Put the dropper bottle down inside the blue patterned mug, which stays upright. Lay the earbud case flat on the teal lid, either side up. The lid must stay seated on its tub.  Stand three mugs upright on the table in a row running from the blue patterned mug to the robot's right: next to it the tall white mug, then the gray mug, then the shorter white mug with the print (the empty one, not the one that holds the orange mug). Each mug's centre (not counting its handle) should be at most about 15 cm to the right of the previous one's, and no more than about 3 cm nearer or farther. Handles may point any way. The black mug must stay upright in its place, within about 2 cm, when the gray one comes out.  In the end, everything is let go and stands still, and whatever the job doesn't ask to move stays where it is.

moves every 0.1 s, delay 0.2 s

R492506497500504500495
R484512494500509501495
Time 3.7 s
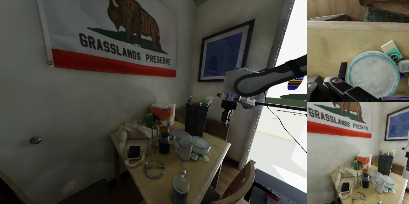C512 R621568385511599508423514437087e661468274

R465525488500519502493
R448536483501527503500
R435546479501534504493
R428552477501538504495
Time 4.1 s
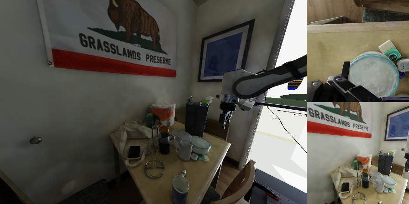C512 R616571382512599507417513446080e660468276

R426554476501540505492
R426554477500541505495
R426554477500542505493
R426554477500542505500
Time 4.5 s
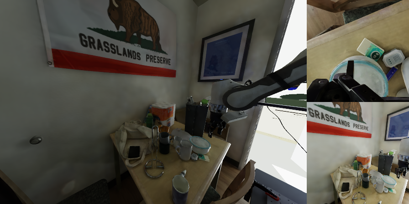C512 R596585375510599505403511478071e651467284

R424553479500542505493
R422553479499542505495
R421554480499543505492
R421556480499543505500
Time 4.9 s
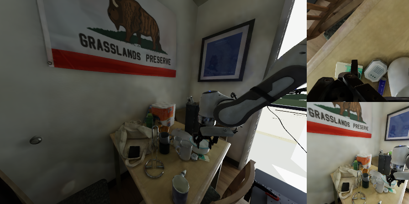C512 R576601367507600503402506519063e640468296

R428555484499539504493
R435554487500536503500
R451545493500528503491
R464536498500522502500
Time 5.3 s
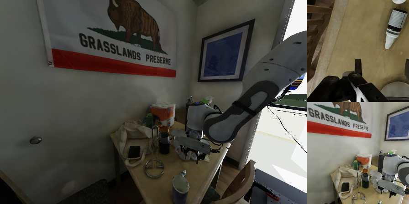C512 R555616359502600500417502556054e627473309

R479525503501515501492
R487516507501510501500
R491508507502506500500
R493503507502504500500
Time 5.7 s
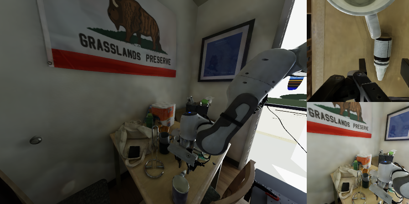C512 R546627356500600498431501572045e618479317

R494500506502503500500
R495499505
R496499504
R496500504
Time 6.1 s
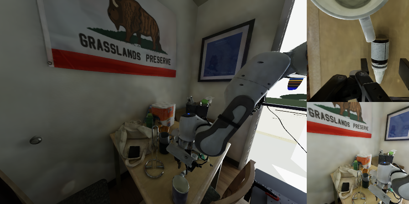C512 R545629357500600499433501574043e616480318

R497500503
R497500502
R499501502
hold
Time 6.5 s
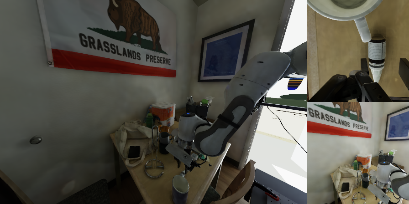C512 R544628358500600500434500575043e616480318

hold
hold
hold
hold
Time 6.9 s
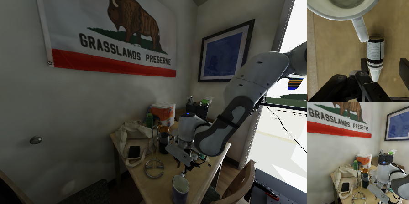C512 R544629358500600500434500575043e615481318

hold
R499509496500497500500
R498519493500495500500
R497528492500496500500
R497534492
R497529494
R497523497
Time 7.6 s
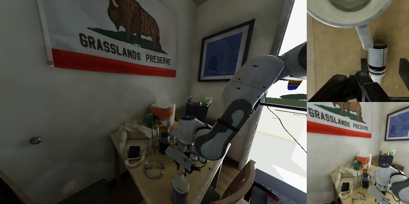C512 R543633356500600500431500573043e613482319

R496514500
R497508501
R498504501
R498501501
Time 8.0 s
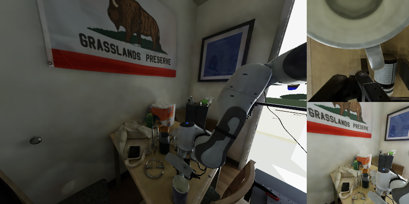C512 R543640355500600500431500572043e609486322

hold
hold
hold
hold
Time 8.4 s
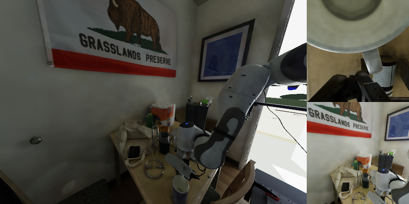C512 R542641355500600500431500572043e608487322

hold
R501500500500500500460
R501500500500500500460
R501500500500500500460
R500500500500500500469
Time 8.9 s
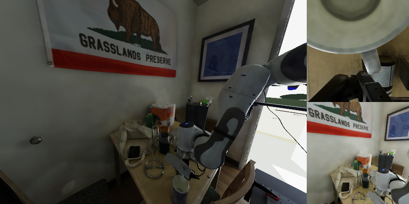C512 R542641355500600500431500573036e608487322

R500500500500500500474
R500500500500500500474
R500500500500500500474
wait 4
R501491500
R501482501
R503463502497499502490
R505445502495497504490
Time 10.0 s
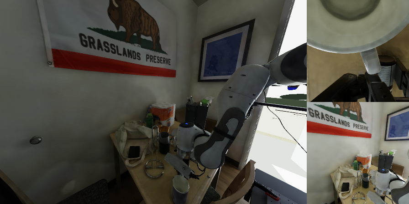C512 R542641355500600500431500573025e609486322

R507425498489495508490
R511412495486492511490
R511417482485491512490
R509427470486490512490
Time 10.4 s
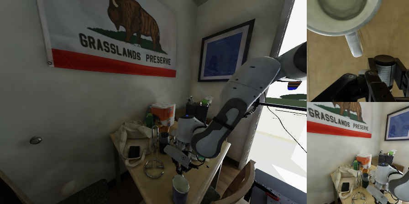C512 R539629357494600495431500572025e615482320

R504452455487490511490
R499471446488491511490
R499487452490492509490
R501494461492493507490
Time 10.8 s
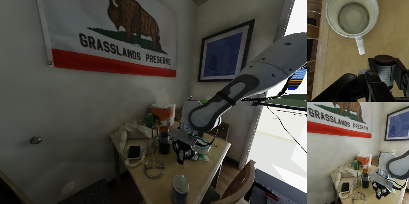C512 R538609351483597481426500568025e626474312

R504496474494495505490
R505495482496496504490
R506494488497497503490
R506493491498498502490
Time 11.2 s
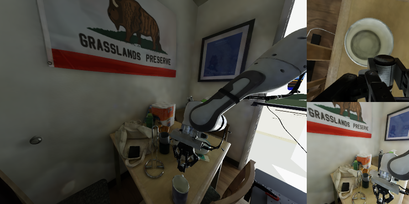C512 R536608341478594473423501564025e627473308

R507493493498498502490
R507493494499498502490
R507493494499498502490
R507493494
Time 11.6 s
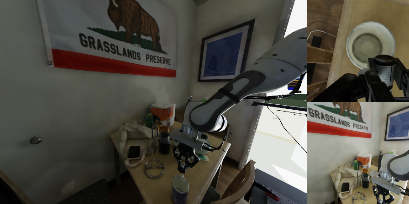C512 R535609340478593472423500564025e627472308

R507494495
R506495497
R503497498
R501498499
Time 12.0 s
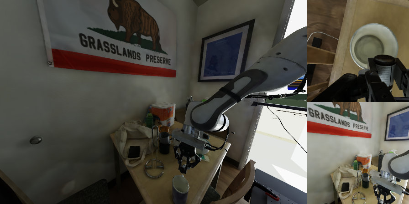C512 R536607339476593471422500563025e628472307

hold
hold
R499502500
R499502501
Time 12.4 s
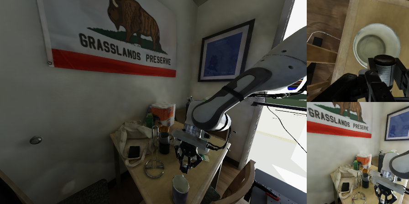C512 R537606338476593471422500562025e629471306

R499502501
R498501501
R498501501
R498501501
R498501501
R496501498495500503490
R494500495491500506490
R490498490483500512490
R485496487477499518490
R481496485473499521490
R479498486472499523490
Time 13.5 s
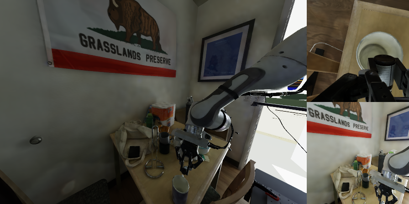C512 R537606335470587462422501563025e629472307

R480507489478500518490
R481515491484500513490
R485527494491500507490
R488534495495499504490
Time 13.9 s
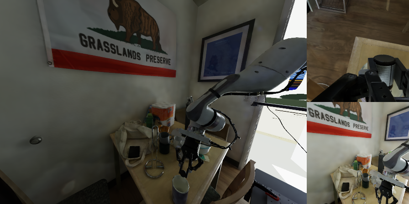C512 R533605331454568443422500563025e628475316

R490534498497500502490
R492532501
R493526503
R494521503
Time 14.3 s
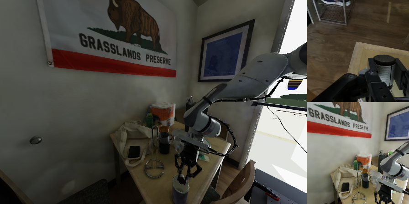C512 R532613329451561438421500562025e625480325

R495516504
R495513504
R496510504
R496508504
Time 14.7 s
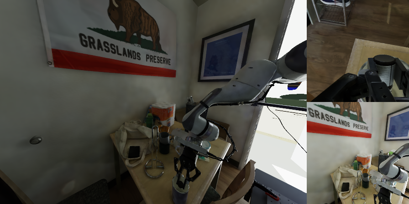C512 R531617328451560437422500562025e623483329

R497507503
R497507503
R497507503
R498507502
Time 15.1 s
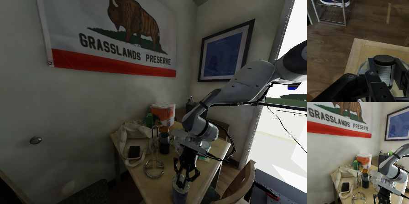C512 R531618329450560437422500562025e623483330

R498505501
R498503500
hold
hold
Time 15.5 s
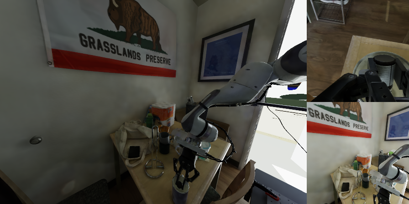C512 R530619329450561438422500563025e623484331

hold
hold
hold
hold
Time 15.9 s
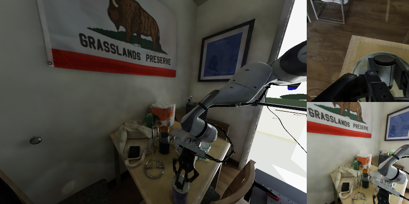C512 R530620329451561438422500563025e622484331

hold
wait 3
R501499499500500499514
R501499499500500499510
R501499499500500499510
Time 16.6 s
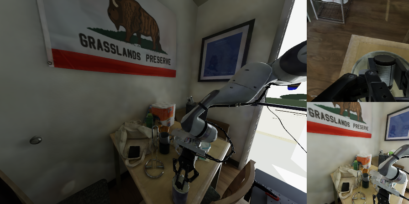C512 R530620330451561438422500563025e622484331

hold
hold
hold
hold
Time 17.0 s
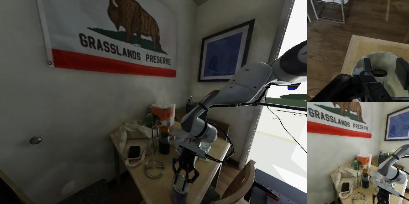C512 R530620329451561438422500563035e622484331

hold
hold
hold
hold
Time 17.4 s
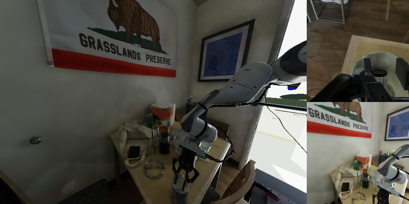C512 R530619329451561438422501563035e622484330

R502491499
R502481499
R506468505504494500500
R510457509509489500500
R523457529516482499500
R533460546521477499500
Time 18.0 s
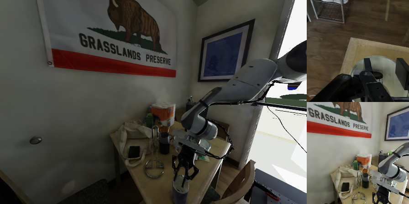C512 R529615331452563439421499561035e624482327

R541471562524473499500
R545481571525471499500
R546491574525469499500
R546497575525468500500
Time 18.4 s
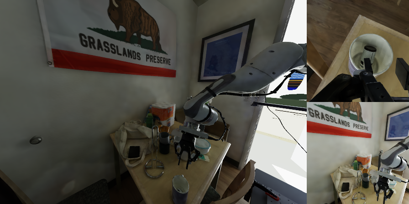C512 R539604344467577446409490540035e628476319

R545500575524466500500
R545500576524466501500
R544501577525465501500
R544502579525465501500
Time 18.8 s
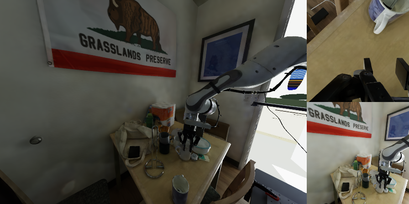C512 R553601367484591462401486508035e631474317

R540506571523468500500
R537509564521470500500
R527513548516476500500
R520517534512481500500
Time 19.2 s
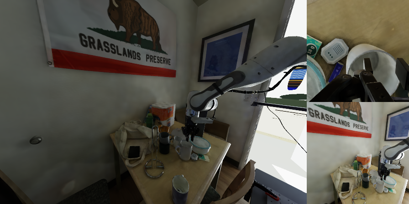C512 R566601390494599484404490475035e633474318

R513519519507485500500
R507520510504488500500
R504518505502491501500
R503516504501493501500
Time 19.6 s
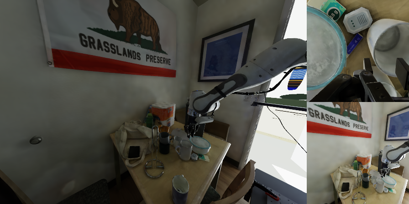C512 R571602400496600497408495460035e634474319

R503514503500494501500
R503513503499495500500
R503513503499495500500
R503513503499495500500
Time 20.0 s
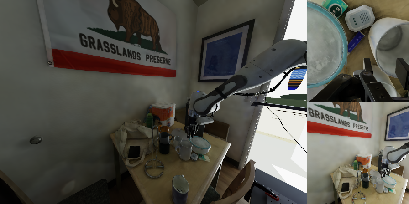C512 R572603400496600498409496458035e634475319

R503512503499496500500
R501509503
R499504502
R497500501
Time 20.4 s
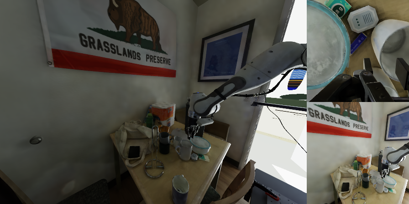C512 R573605401496600498411496455035e633475321

R496497501
R497496501
R499497501
hold
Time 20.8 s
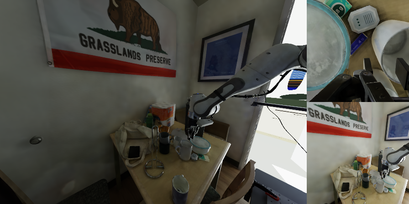C512 R573606401496600497412495454035e633476322

hold
hold
hold
hold
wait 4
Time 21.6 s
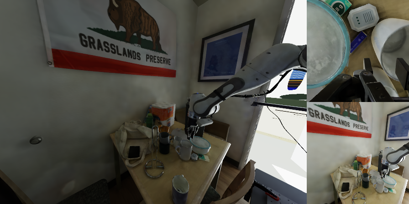C512 R572606401496600498412495454035e633476322

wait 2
R501509498
R501519497
R501527497
R500533498
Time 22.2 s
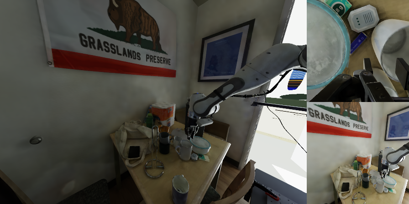C512 R573606401496600497412495454035e633476322

R500530499
R499525500
R500518501
R500513502503501501500
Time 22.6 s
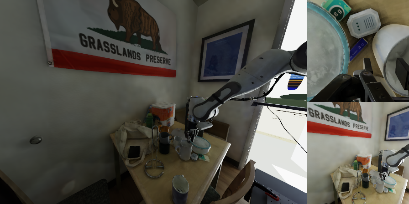C512 R573613400497600495412495453035e632478326

R500508502503501501500
R501506501503501501500
R501505501
R502505501
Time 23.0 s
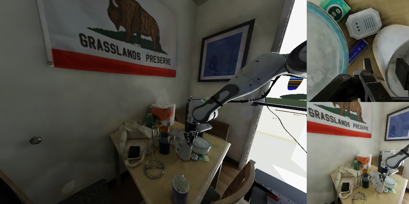C512 R572616400496600496412495453035e631479327

R502505500
R502504500
R501503499
hold
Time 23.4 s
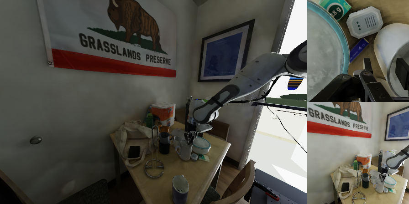C512 R573617401496600497412495453035e631479328

hold
hold
hold
hold
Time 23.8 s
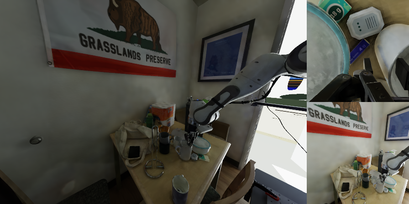C512 R573618400496600498412495454035e631479327

hold
R500499500500500500464
R500499500500500500464
R500499500500500500467
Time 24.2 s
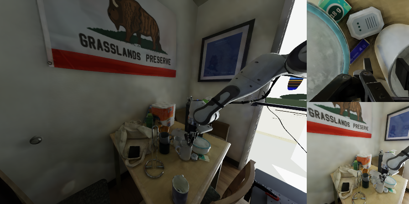C512 R573618400496600498411495454034e631479327

R500499500500500500476
R500499500500500500485
R500499500500500500494
R501499500499500500494
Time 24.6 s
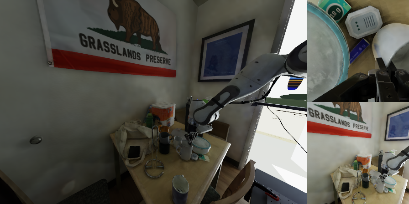C512 R573618400496600498411495454006e631479327

R501499500499500500494
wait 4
R500491499499501500494
R500482498
R497477481500507500494
R494472465500512500494
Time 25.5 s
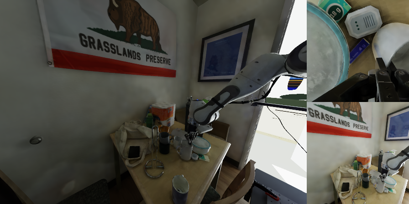C512 R573618400496600498411495454005e631479327

R488474438501519501494
R485478415501523501494
R484483401501525501494
R486488397502526501494
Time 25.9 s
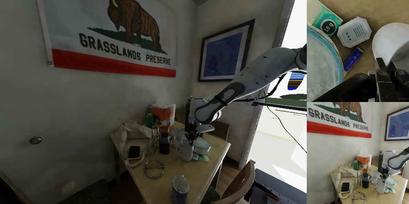C512 R571614392497600497406496465005e632476321

R490494406503526502494
R492499416504525502494
R496504441504520503494
R497508461504515503494
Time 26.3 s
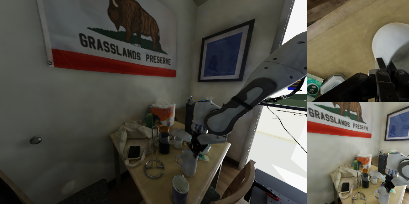C512 R566613362498600496401497489005e633470306

R498509482503509503494
R497508494503506503494
R495505500503503503494
R493504502502502503494
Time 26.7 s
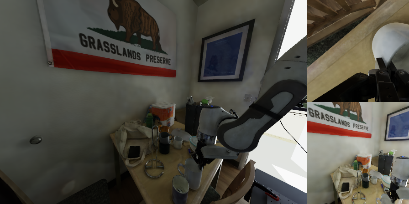C512 R566616349498600498400498502005e634469300

R493503502502501502494
R493502502502500502494
R493501502
R493501502
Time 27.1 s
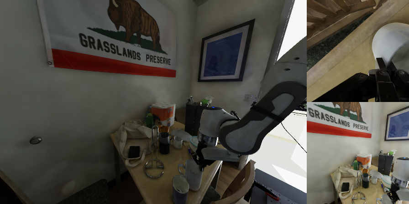C512 R566617349497600498400497504005e634469301

R493501502
R493501502
R494501502
R496501501
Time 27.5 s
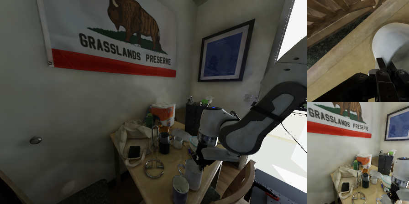C512 R566617349497600499400497504005e634469301

R497501500
R498500499
hold
hold
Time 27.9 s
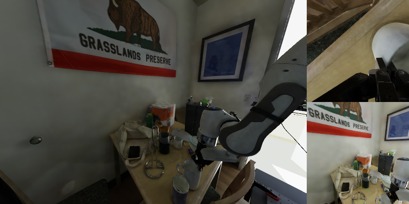C512 R565618350495600500400495504005e633469301

hold
hold
hold
R501500500500500500522
R501500500500500500522
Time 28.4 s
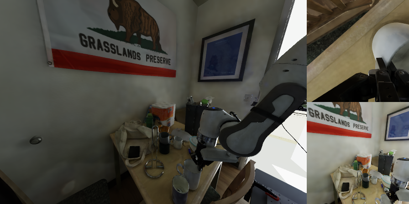C512 R564618350495600500400495504005e633469301

R501500500500500500521
R501500500500500500513
hold
hold
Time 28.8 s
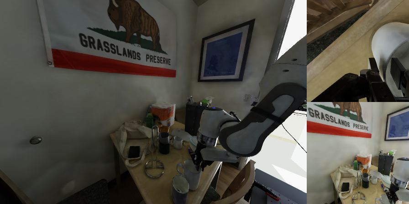C512 R564618350495600500400495504025e633469301

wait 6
R501490500
R501481500
R502467503500504499500
R504456506499507499500
R509462522499513499510
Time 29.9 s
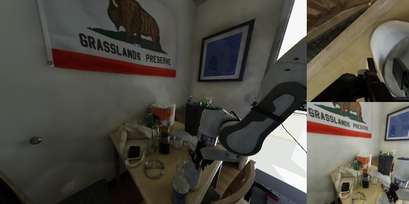C512 R564616350495600501400495505028e634469300

R515473538499518499510
R522495556498524498513
R525513568497528497506
R525530575496531497510
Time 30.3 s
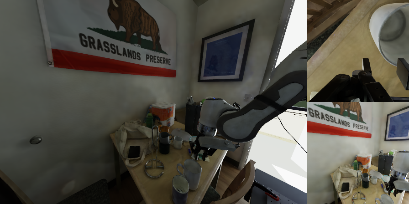C512 R567606357495600503402495518039e638468295

R522543577495532497506
R515551568495530498510
R509556559496527498506
R502551541497520498510
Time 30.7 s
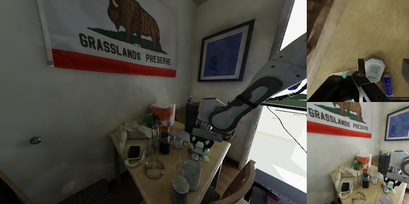C512 R576611378498600503412497547050e636470307

R498544527498515498506
R496532516499510499510
R495522510500507499506
R496513506500504499500
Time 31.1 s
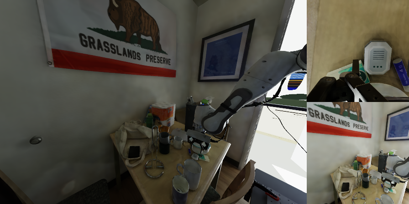C512 R579624389499600500423499564062e632476322

R496508505
R497505504
R498505504
R498505503
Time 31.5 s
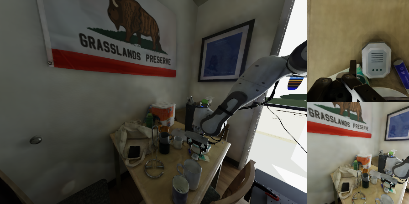C512 R579627390499600499426500568067e630479326

R498505503
R498505503
R499504502
R500503501
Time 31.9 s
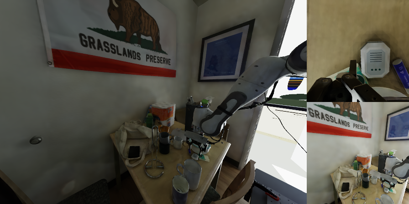C512 R579627391499600500427500568067e630479326

hold
hold
hold
hold
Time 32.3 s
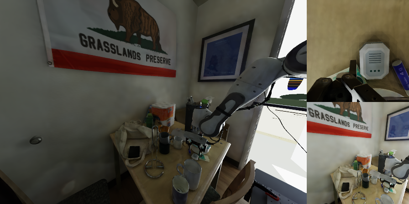C512 R578628391500600500427500568067e629480327

hold
R502509499500498500500
R504520498500496500500
R504530497500496500500
R504536497500497500500
R502532497
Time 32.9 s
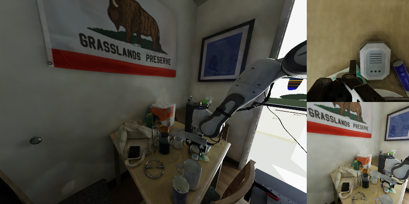C512 R579630391500600500426500567067e628481328

R501525499
R499516500
R498509502
R498505502
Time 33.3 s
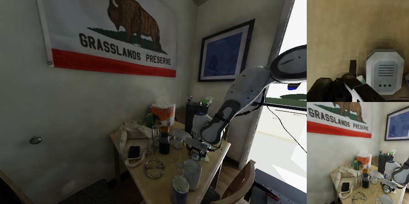C512 R580639390501600499424501565067e626485333

R498502502
R499501502
hold
hold
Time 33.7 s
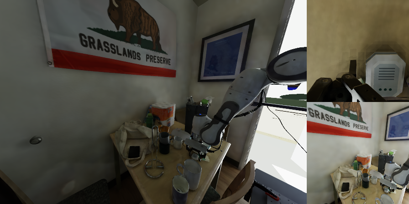C512 R580641391501600499424501565067e625486334

hold
hold
hold
hold
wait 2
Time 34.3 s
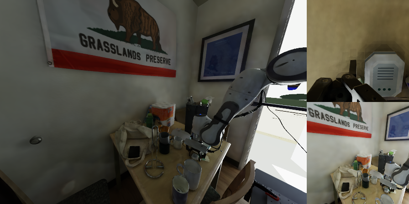C512 R580641391500600500424500565067e625486334

R500500500500500500460
R500500499500500500460
R500500499500500500460
R500500499500500500460
R500500500500500500460
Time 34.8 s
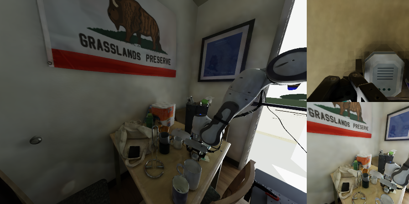C512 R580641391500600500424500565051e625486334

R500500500500500500460
R500500500500500500460
hold
hold
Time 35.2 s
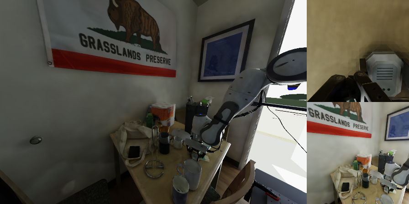C512 R580641391500600500424500565046e625486334

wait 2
R500490500
R500479499
R501455499500496500490
R502431498500493500490
R504410496499490500490
R508397494498488500490
R515405492498489500490
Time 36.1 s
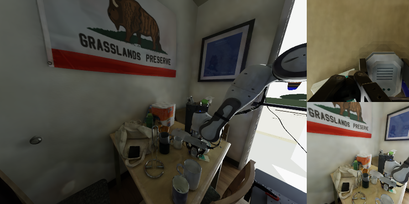C512 R578632393501600501423500563046e627482330

R520419491498489501490
R529449492498491501490
R536476494497491501490
R547498508497491500490
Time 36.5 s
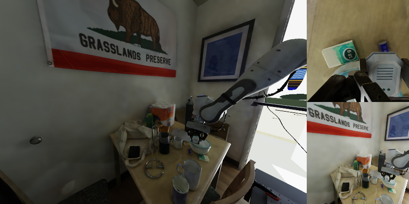C512 R580607395501600502417499556046e635473315

R555509523497489500490
R547512536497489501490
R534514545498489501490
R516524540498490502490
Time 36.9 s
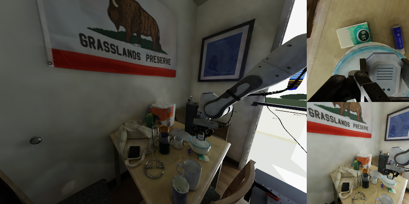C512 R592604399502600502413501550046e638471313

R503535533498490502490
R498538521498491502490
R497536513499493501490
R499526508499494501490
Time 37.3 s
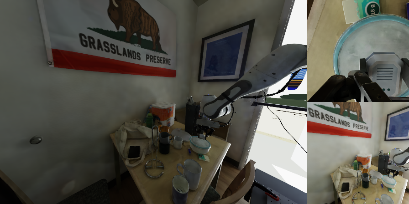C512 R599611409501600501410501543046e638475321

R500517506499496501490
R501509505500496501490
R502504505500497501490
R502501504500497501490
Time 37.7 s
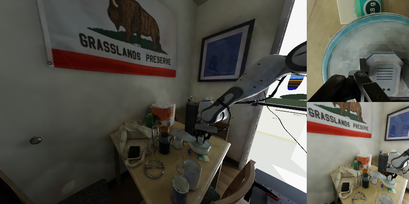C512 R598620411501600500409501541046e636479328

R502499504500497501490
R502498503500497501490
R502498503500497501490
R502499503500497501490
R502499503
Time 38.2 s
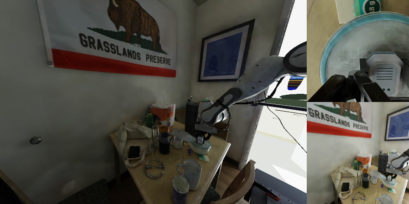C512 R598621411501600500409500541046e635479329

R502499502
hold
R498500499
R497500498
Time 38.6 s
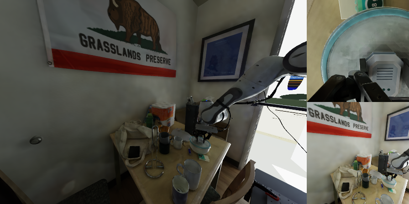C512 R599621412500600500408500539046e636479329

R496500498
R497500498
hold
hold
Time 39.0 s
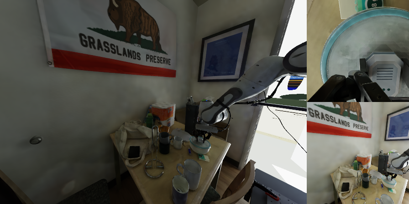C512 R599620412500600500408500538046e636479329

hold
hold
hold
hold
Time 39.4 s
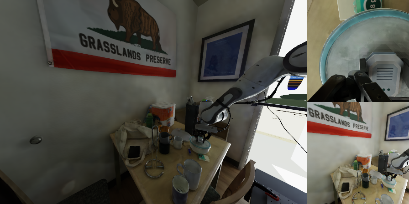C512 R599620412500600500408500539046e636479329

R500500500500500499517
R500500500500500499517
R500500500500500499517
R500500500500500499512
hold
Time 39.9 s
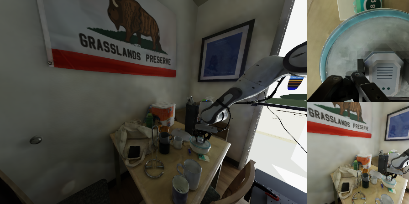C512 R599621412500600500408500539055e636479329

hold
hold
hold
hold
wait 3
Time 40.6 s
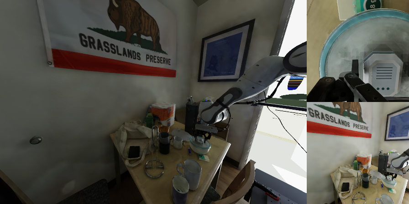C512 R599620412500600500408500538063e636479329

R502490500
R502480500
R493465501499492500500
R484452500498484499500
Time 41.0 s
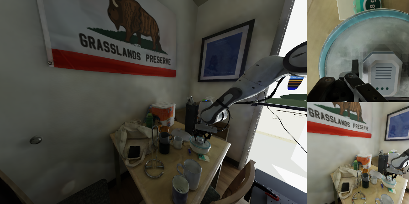C512 R598620412500600500408500538063e636479329

R460448502497473499493
R441450503497465499493
R425461506496460499489
R418472508496458499494
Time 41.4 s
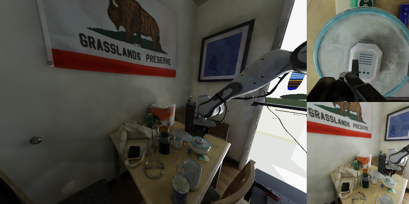C512 R592609414502600498403502524060e635478326

R415483513495458499493
R413490517494457499500
R412494520494457498494
R410495522494457498500
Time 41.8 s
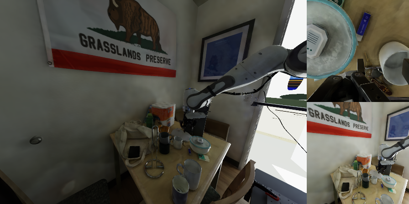C512 R568598414505600497401504484050e629481328

R415499522494460499492
R421501521494463500500
R439506519495471500493
R454509518496478501500
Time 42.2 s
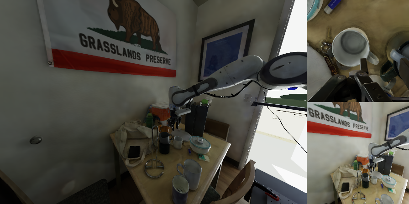C512 R543595417510599496416506447042e618492338

R471510515497484501494
R482509511497488502500
R489505508498492502500
R493500505498494502500
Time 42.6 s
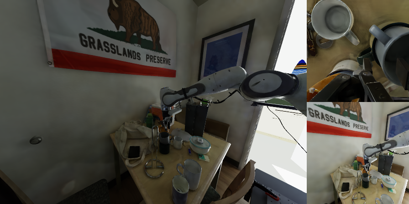C512 R530598420512599495428506431035e609504343

R495497503498495502500
R495496502498496502500
R495497501499496502500
R495498501499496502500
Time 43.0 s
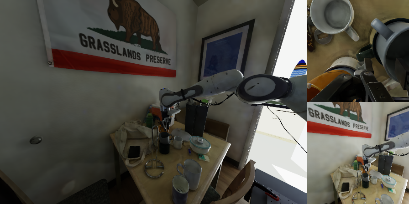C512 R529599421512599495430505429034e608507345

R496499500499497501500
R498500500
hold
hold
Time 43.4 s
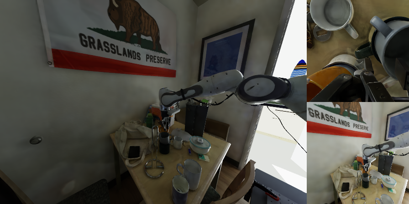C512 R528599421512599495432504427034e607508345

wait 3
R502508496
R503518493
R504526492
R504531493
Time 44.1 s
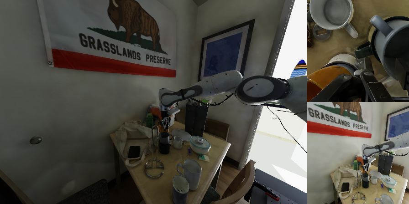C512 R528599421512599494432504427034e607509345

R504527495
R505521498
R505514500
R505509501
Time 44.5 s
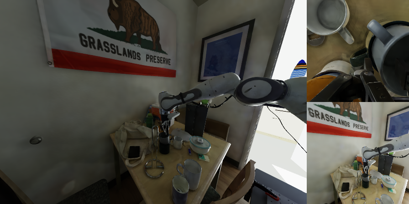C512 R529607419512599493433503426034e607510346

R504506501
R504504501
R504503501
R504503501
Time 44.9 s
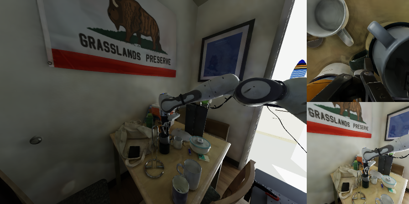C512 R529609419512599492433502426034e607510346

R505502501
R505500500
R504497499
R503495498
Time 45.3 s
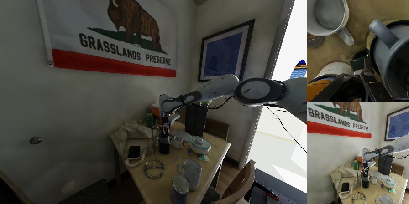C512 R529611420511599493433502426034e607510346

R502495498
R501497499
hold
hold
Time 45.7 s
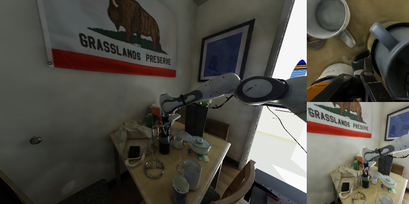C512 R530610419511599494432503427034e608509346

R500502501
R499502501
R499501501
R498501501
R498501501
R498501501
R498501501
R498501501
R498501501500499500466
R498501501500499500466
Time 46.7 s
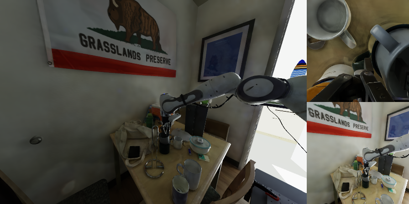C512 R530610419512599494432504427034e608508345

R498501501500500500469
R498501501499500501478
R498501501499500501487
R499501501499500500494
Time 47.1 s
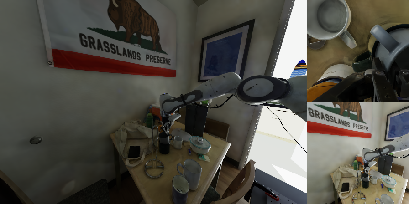C512 R530610419512599494432504427009e608508345

R499501501499500500494
R499501501499500500494
hold
hold
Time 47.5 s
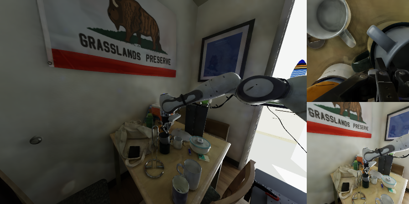C512 R530610419511599495432504427006e608508345

hold
hold
R500492499
R500482499
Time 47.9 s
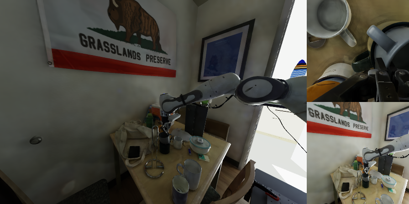C512 R530610420512599494432504427006e608509346

R500470498
R500457498
R506451492500501501494
R512447485500502502494
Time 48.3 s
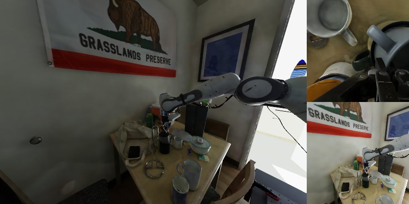C512 R530608420512599494431504427006e608509345

R530459468500504503494
R548472451500507504494
R565491437500509504494
R577504427501511505494
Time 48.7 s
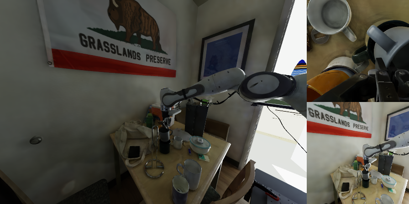C512 R530599419509599494430502428006e610503343

R583513420501513504494
R587518415502513504494
R588522413502514504494
R586521415503514504494
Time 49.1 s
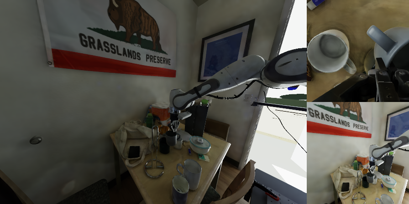C512 R545602406503600492424497435006e621487334

R584522420504514504494
R582524424504514504494
R571528435504512504494
R561530446504511504494
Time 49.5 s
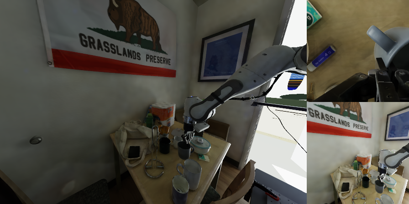C512 R564612385498600491417493444006e630477321

R545526463504507503494
R531521477504505502494
R521513487504503502494
R514509493503502501494
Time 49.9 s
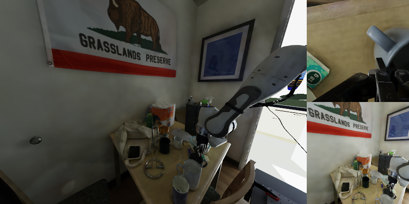C512 R578623372494600493412491452006e633473316

R511505495502502501494
R511503496
R511501496
R511500496
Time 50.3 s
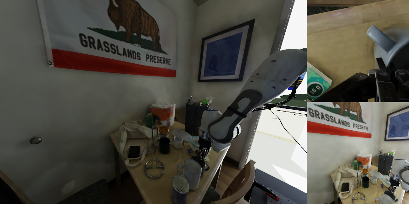C512 R579627370493600494412491453006e633474317

R511500496
R511500496
R511500496
R511500495
R510499495
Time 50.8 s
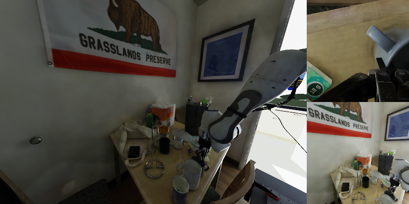C512 R579627370492600495412491453006e633474317

R509499495
R508499495
R506499495
R504499495
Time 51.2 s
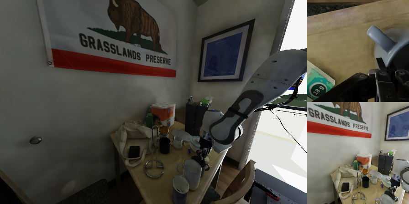C512 R581627370492600496411491455006e633474317

R502499495
R501500496
R500500497
R499500498
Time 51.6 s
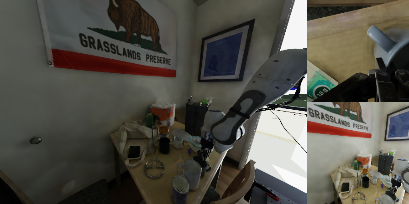C512 R582627370492600496411491455006e633473316

R499500498
hold
hold
hold
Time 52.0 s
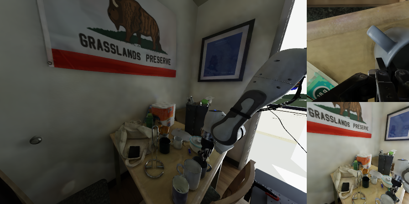C512 R582627369492600496411491455006e634473316

hold
R499500500500500500522
R499500500500500500522
R499500500500500500521
R498499503500500500512
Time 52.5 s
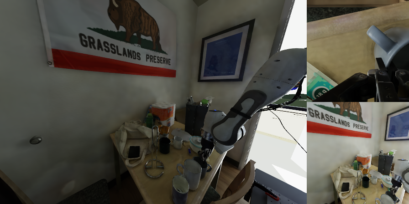C512 R582627369492600496412491454011e634473316

R498498505
R498498505
R498498505
R499498504
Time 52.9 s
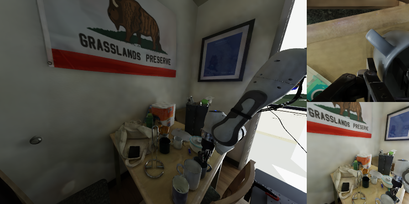C512 R582628368493600496412491454028e633473316

R499499503
hold
hold
hold
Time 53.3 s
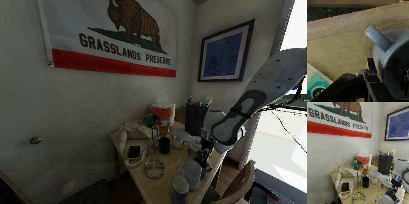C512 R582627369492600496412491454028e633473316

R501490501
R501479500
R499465506
R497453511
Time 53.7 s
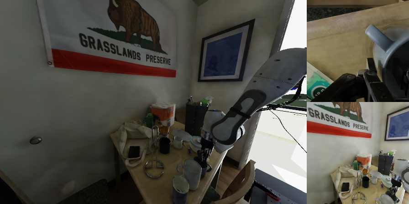C512 R582626369493600495412491454028e634473315

R490457534502500500500
R483465553
R478482572502500499500
R475498585
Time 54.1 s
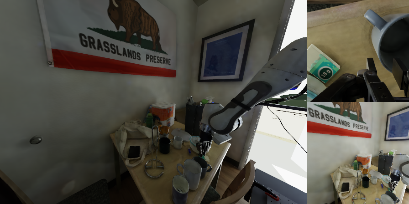C512 R580615375493600496411492454028e636471310

R471513592499501497500
R468523595499501497500
R466527591499502497500
R466528586499502498500
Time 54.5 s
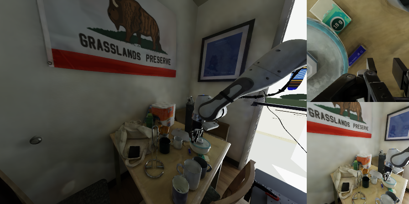C512 R575608398494600499412494453028e634475319

R469524568499502498505
R473520553499501498505
R478516535500501498506
R482512523
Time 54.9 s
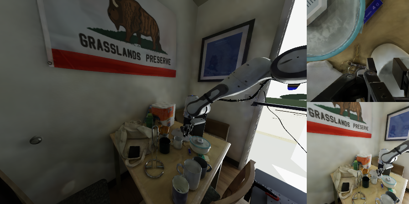C512 R569613421495600498412495453030e629485336

R487510513
R490508507
R492508504
R493508502
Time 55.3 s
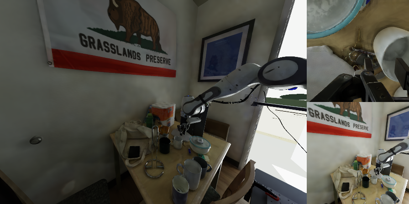C512 R566614428495600498412495453033e627491341

R493508501
R494508501
R494508501
R496506501
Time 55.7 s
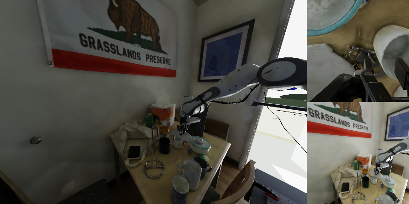C512 R566614428496600498412495453033e627492342

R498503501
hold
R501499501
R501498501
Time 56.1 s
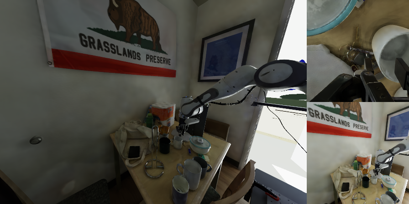C512 R564617428497600498411497454033e625493343

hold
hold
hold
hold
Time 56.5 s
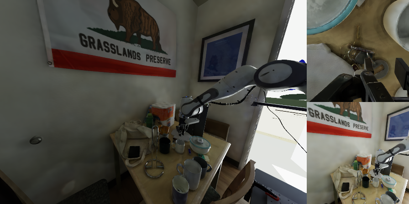C512 R564616428497600498411497454033e625493343

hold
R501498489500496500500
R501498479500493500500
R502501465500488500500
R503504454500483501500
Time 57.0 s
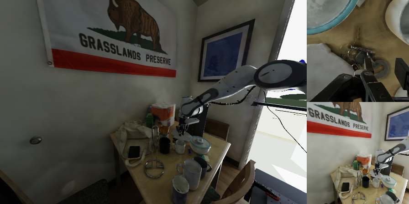C512 R564617428497600498411497454033e625493342

R504510460500485501500
R505514470500488501500
R506518482501492501500
R505521489501494501500
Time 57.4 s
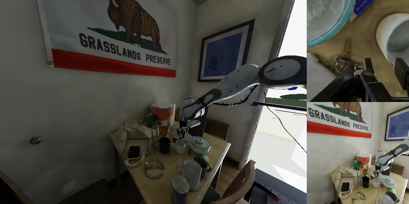C512 R564619419498600497417497444033e625491340

R503519493501495501500
R502518496500496501500
R501514498500497501500
R501511499500497501500
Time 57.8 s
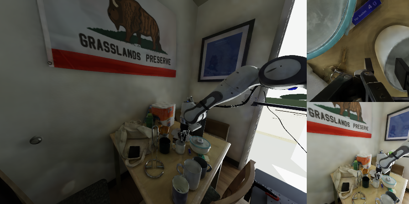C512 R564624416498600498419497441033e625491340

R501507499500497501500
R501505500501497500500
R501503500501497500500
R501503500
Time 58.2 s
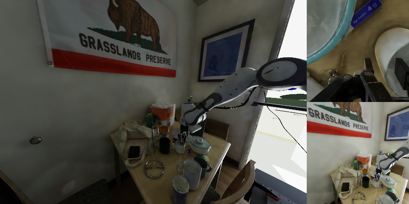C512 R564627416498600497419497441033e625492341

R501503500
R501503499
R501503499
R501502498
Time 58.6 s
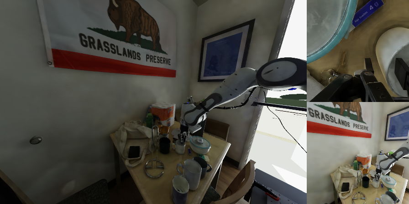C512 R565627416498600498420497440033e625492341

hold
hold
hold
hold
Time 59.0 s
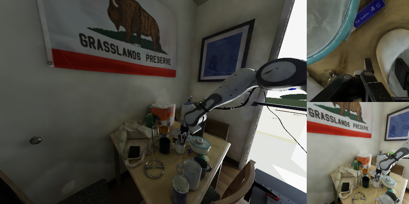C512 R565628416498600498421497439033e625492341

hold
R500499500500500501466
R500499500500500501466
R500499500499500500469
R500499499499501500478
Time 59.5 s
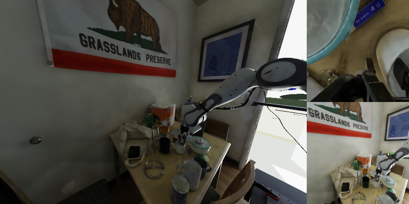C512 R565628416498600498421497439026e625492341

R500499499499501500487
R500499499499501500494
R500499499499501500494
R500499499499501500494
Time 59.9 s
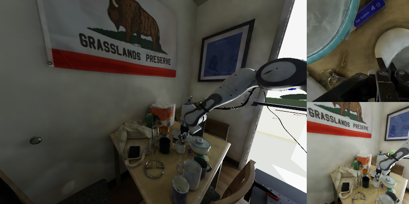C512 R565628416498600499421497439006e625492341

hold
hold
hold
hold
R500489499
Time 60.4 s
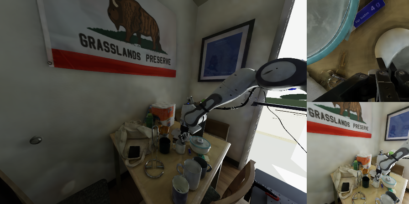C512 R565628416497600498421497439006e625492341

R500479500
R503456498500503500494
R505434496501505501494
R515420485501507501494
R526414473501509500494
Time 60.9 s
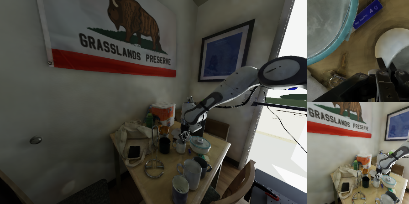C512 R565623415498600497419496441006e626489339

R543427456501510500494
R555441444501511500494
R565463434502511500494
R570478429502511499494
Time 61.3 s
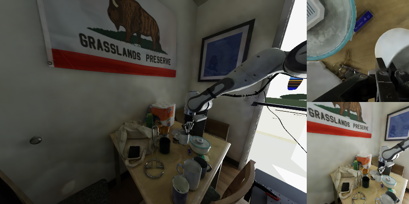C512 R571601410497600496415495447006e632478325

R568502432503511499494
R564520438504511500494
R552545452505511500494
R541563463504511500494
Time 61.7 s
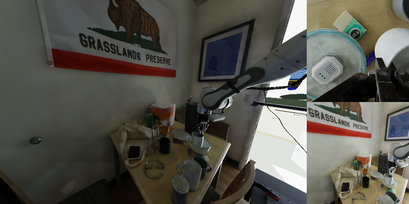C512 R589596391497600495410495456006e640469307

R526567478504510500494
R515565490503510501494
R505552500503507501494
R501542507503506501494
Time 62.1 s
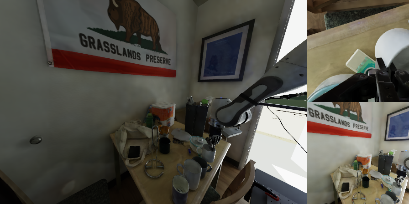C512 R601613378497600496407496464006e642468303

R498529510503504500494
R498520510503502500494
R497512510503501500494
R497507511503501500494
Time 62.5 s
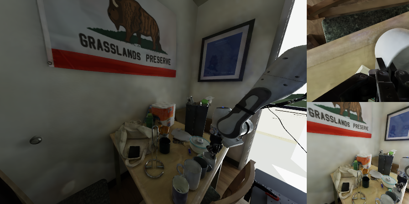C512 R603625376497600496405496469006e639471313

R497504512504501500494
R497502512504500500494
R496501511503500500494
R496501510503500500494
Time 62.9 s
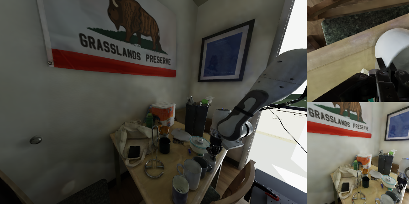C512 R603628376497600496405496470006e638472315

R496501510503500500494
R497502509
R498502506
R499501503
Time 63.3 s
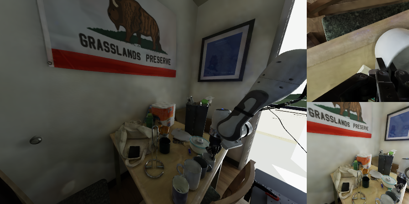C512 R602627378497600498405496470006e638472316

hold
hold
hold
hold
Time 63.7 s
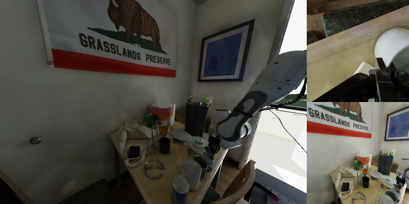C512 R602628379497600499405496470006e638473317

R501499500500500500522
R501499500500500500522
R501499500500500500521
R501500499500500500513
R501500498
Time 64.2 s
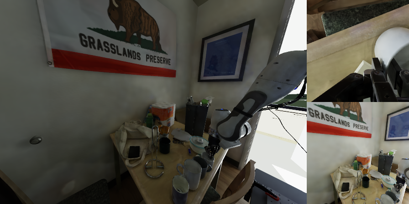C512 R602628380497600499405496470019e638473317

R501500498
R501500498
R501500498
R501500498
R501500498
R501500498
R501500498
R501491498
R501482498
R501461499
R501443497
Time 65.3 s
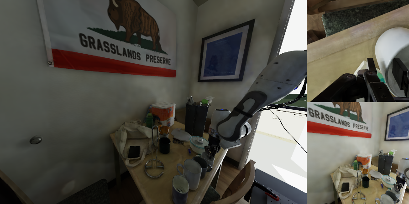C512 R602628380497600499405496470028e638472316

R500433496
R498430495
R497443494
R496457494
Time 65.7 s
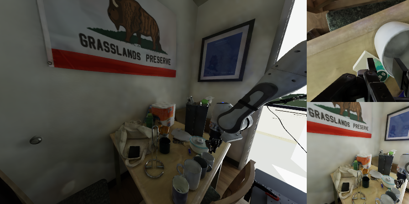C512 R603615381498600500404498471028e641469306

R495472494
R494483494498498501500
R493490495497498502500
R493494495497498502500
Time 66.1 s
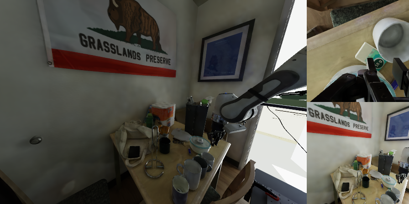C512 R604602380498600501404499472028e645467294

R492496496497498502500
R492496497498498502500
R492496497498498502500
R492496497498498502500
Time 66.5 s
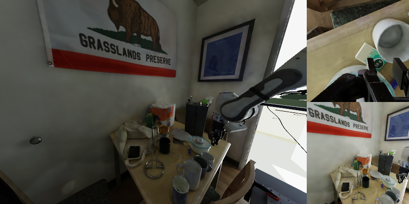C512 R604601380498600501404499472028e645467292

R493496498498498501500
R494496499
R496497499
R498499500
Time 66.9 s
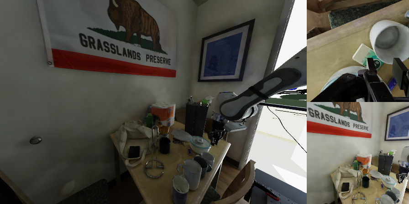C512 R603601379497600499404497471028e645467292

hold
hold
hold
hold
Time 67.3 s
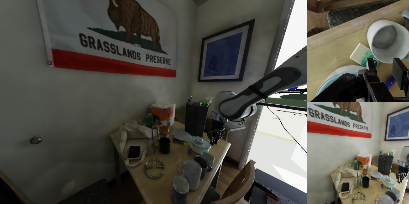C512 R602600379497600499405497470028e645467292

hold
hold
hold
hold
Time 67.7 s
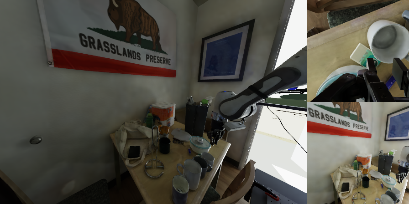C512 R602600379497600499405497470028e645467292

hold
hold
hold
hold
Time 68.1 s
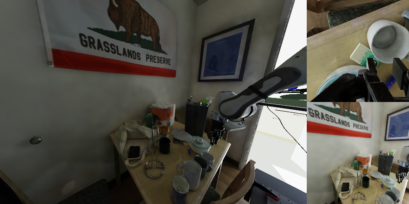C512 R602600379497600499405497470028e645467292

hold
hold
hold
hold
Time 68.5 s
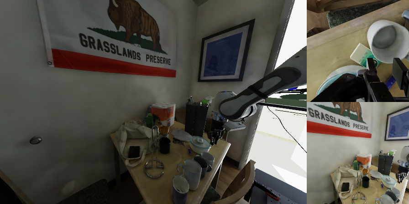C512 R602600379497600499405497470028e645467292

done
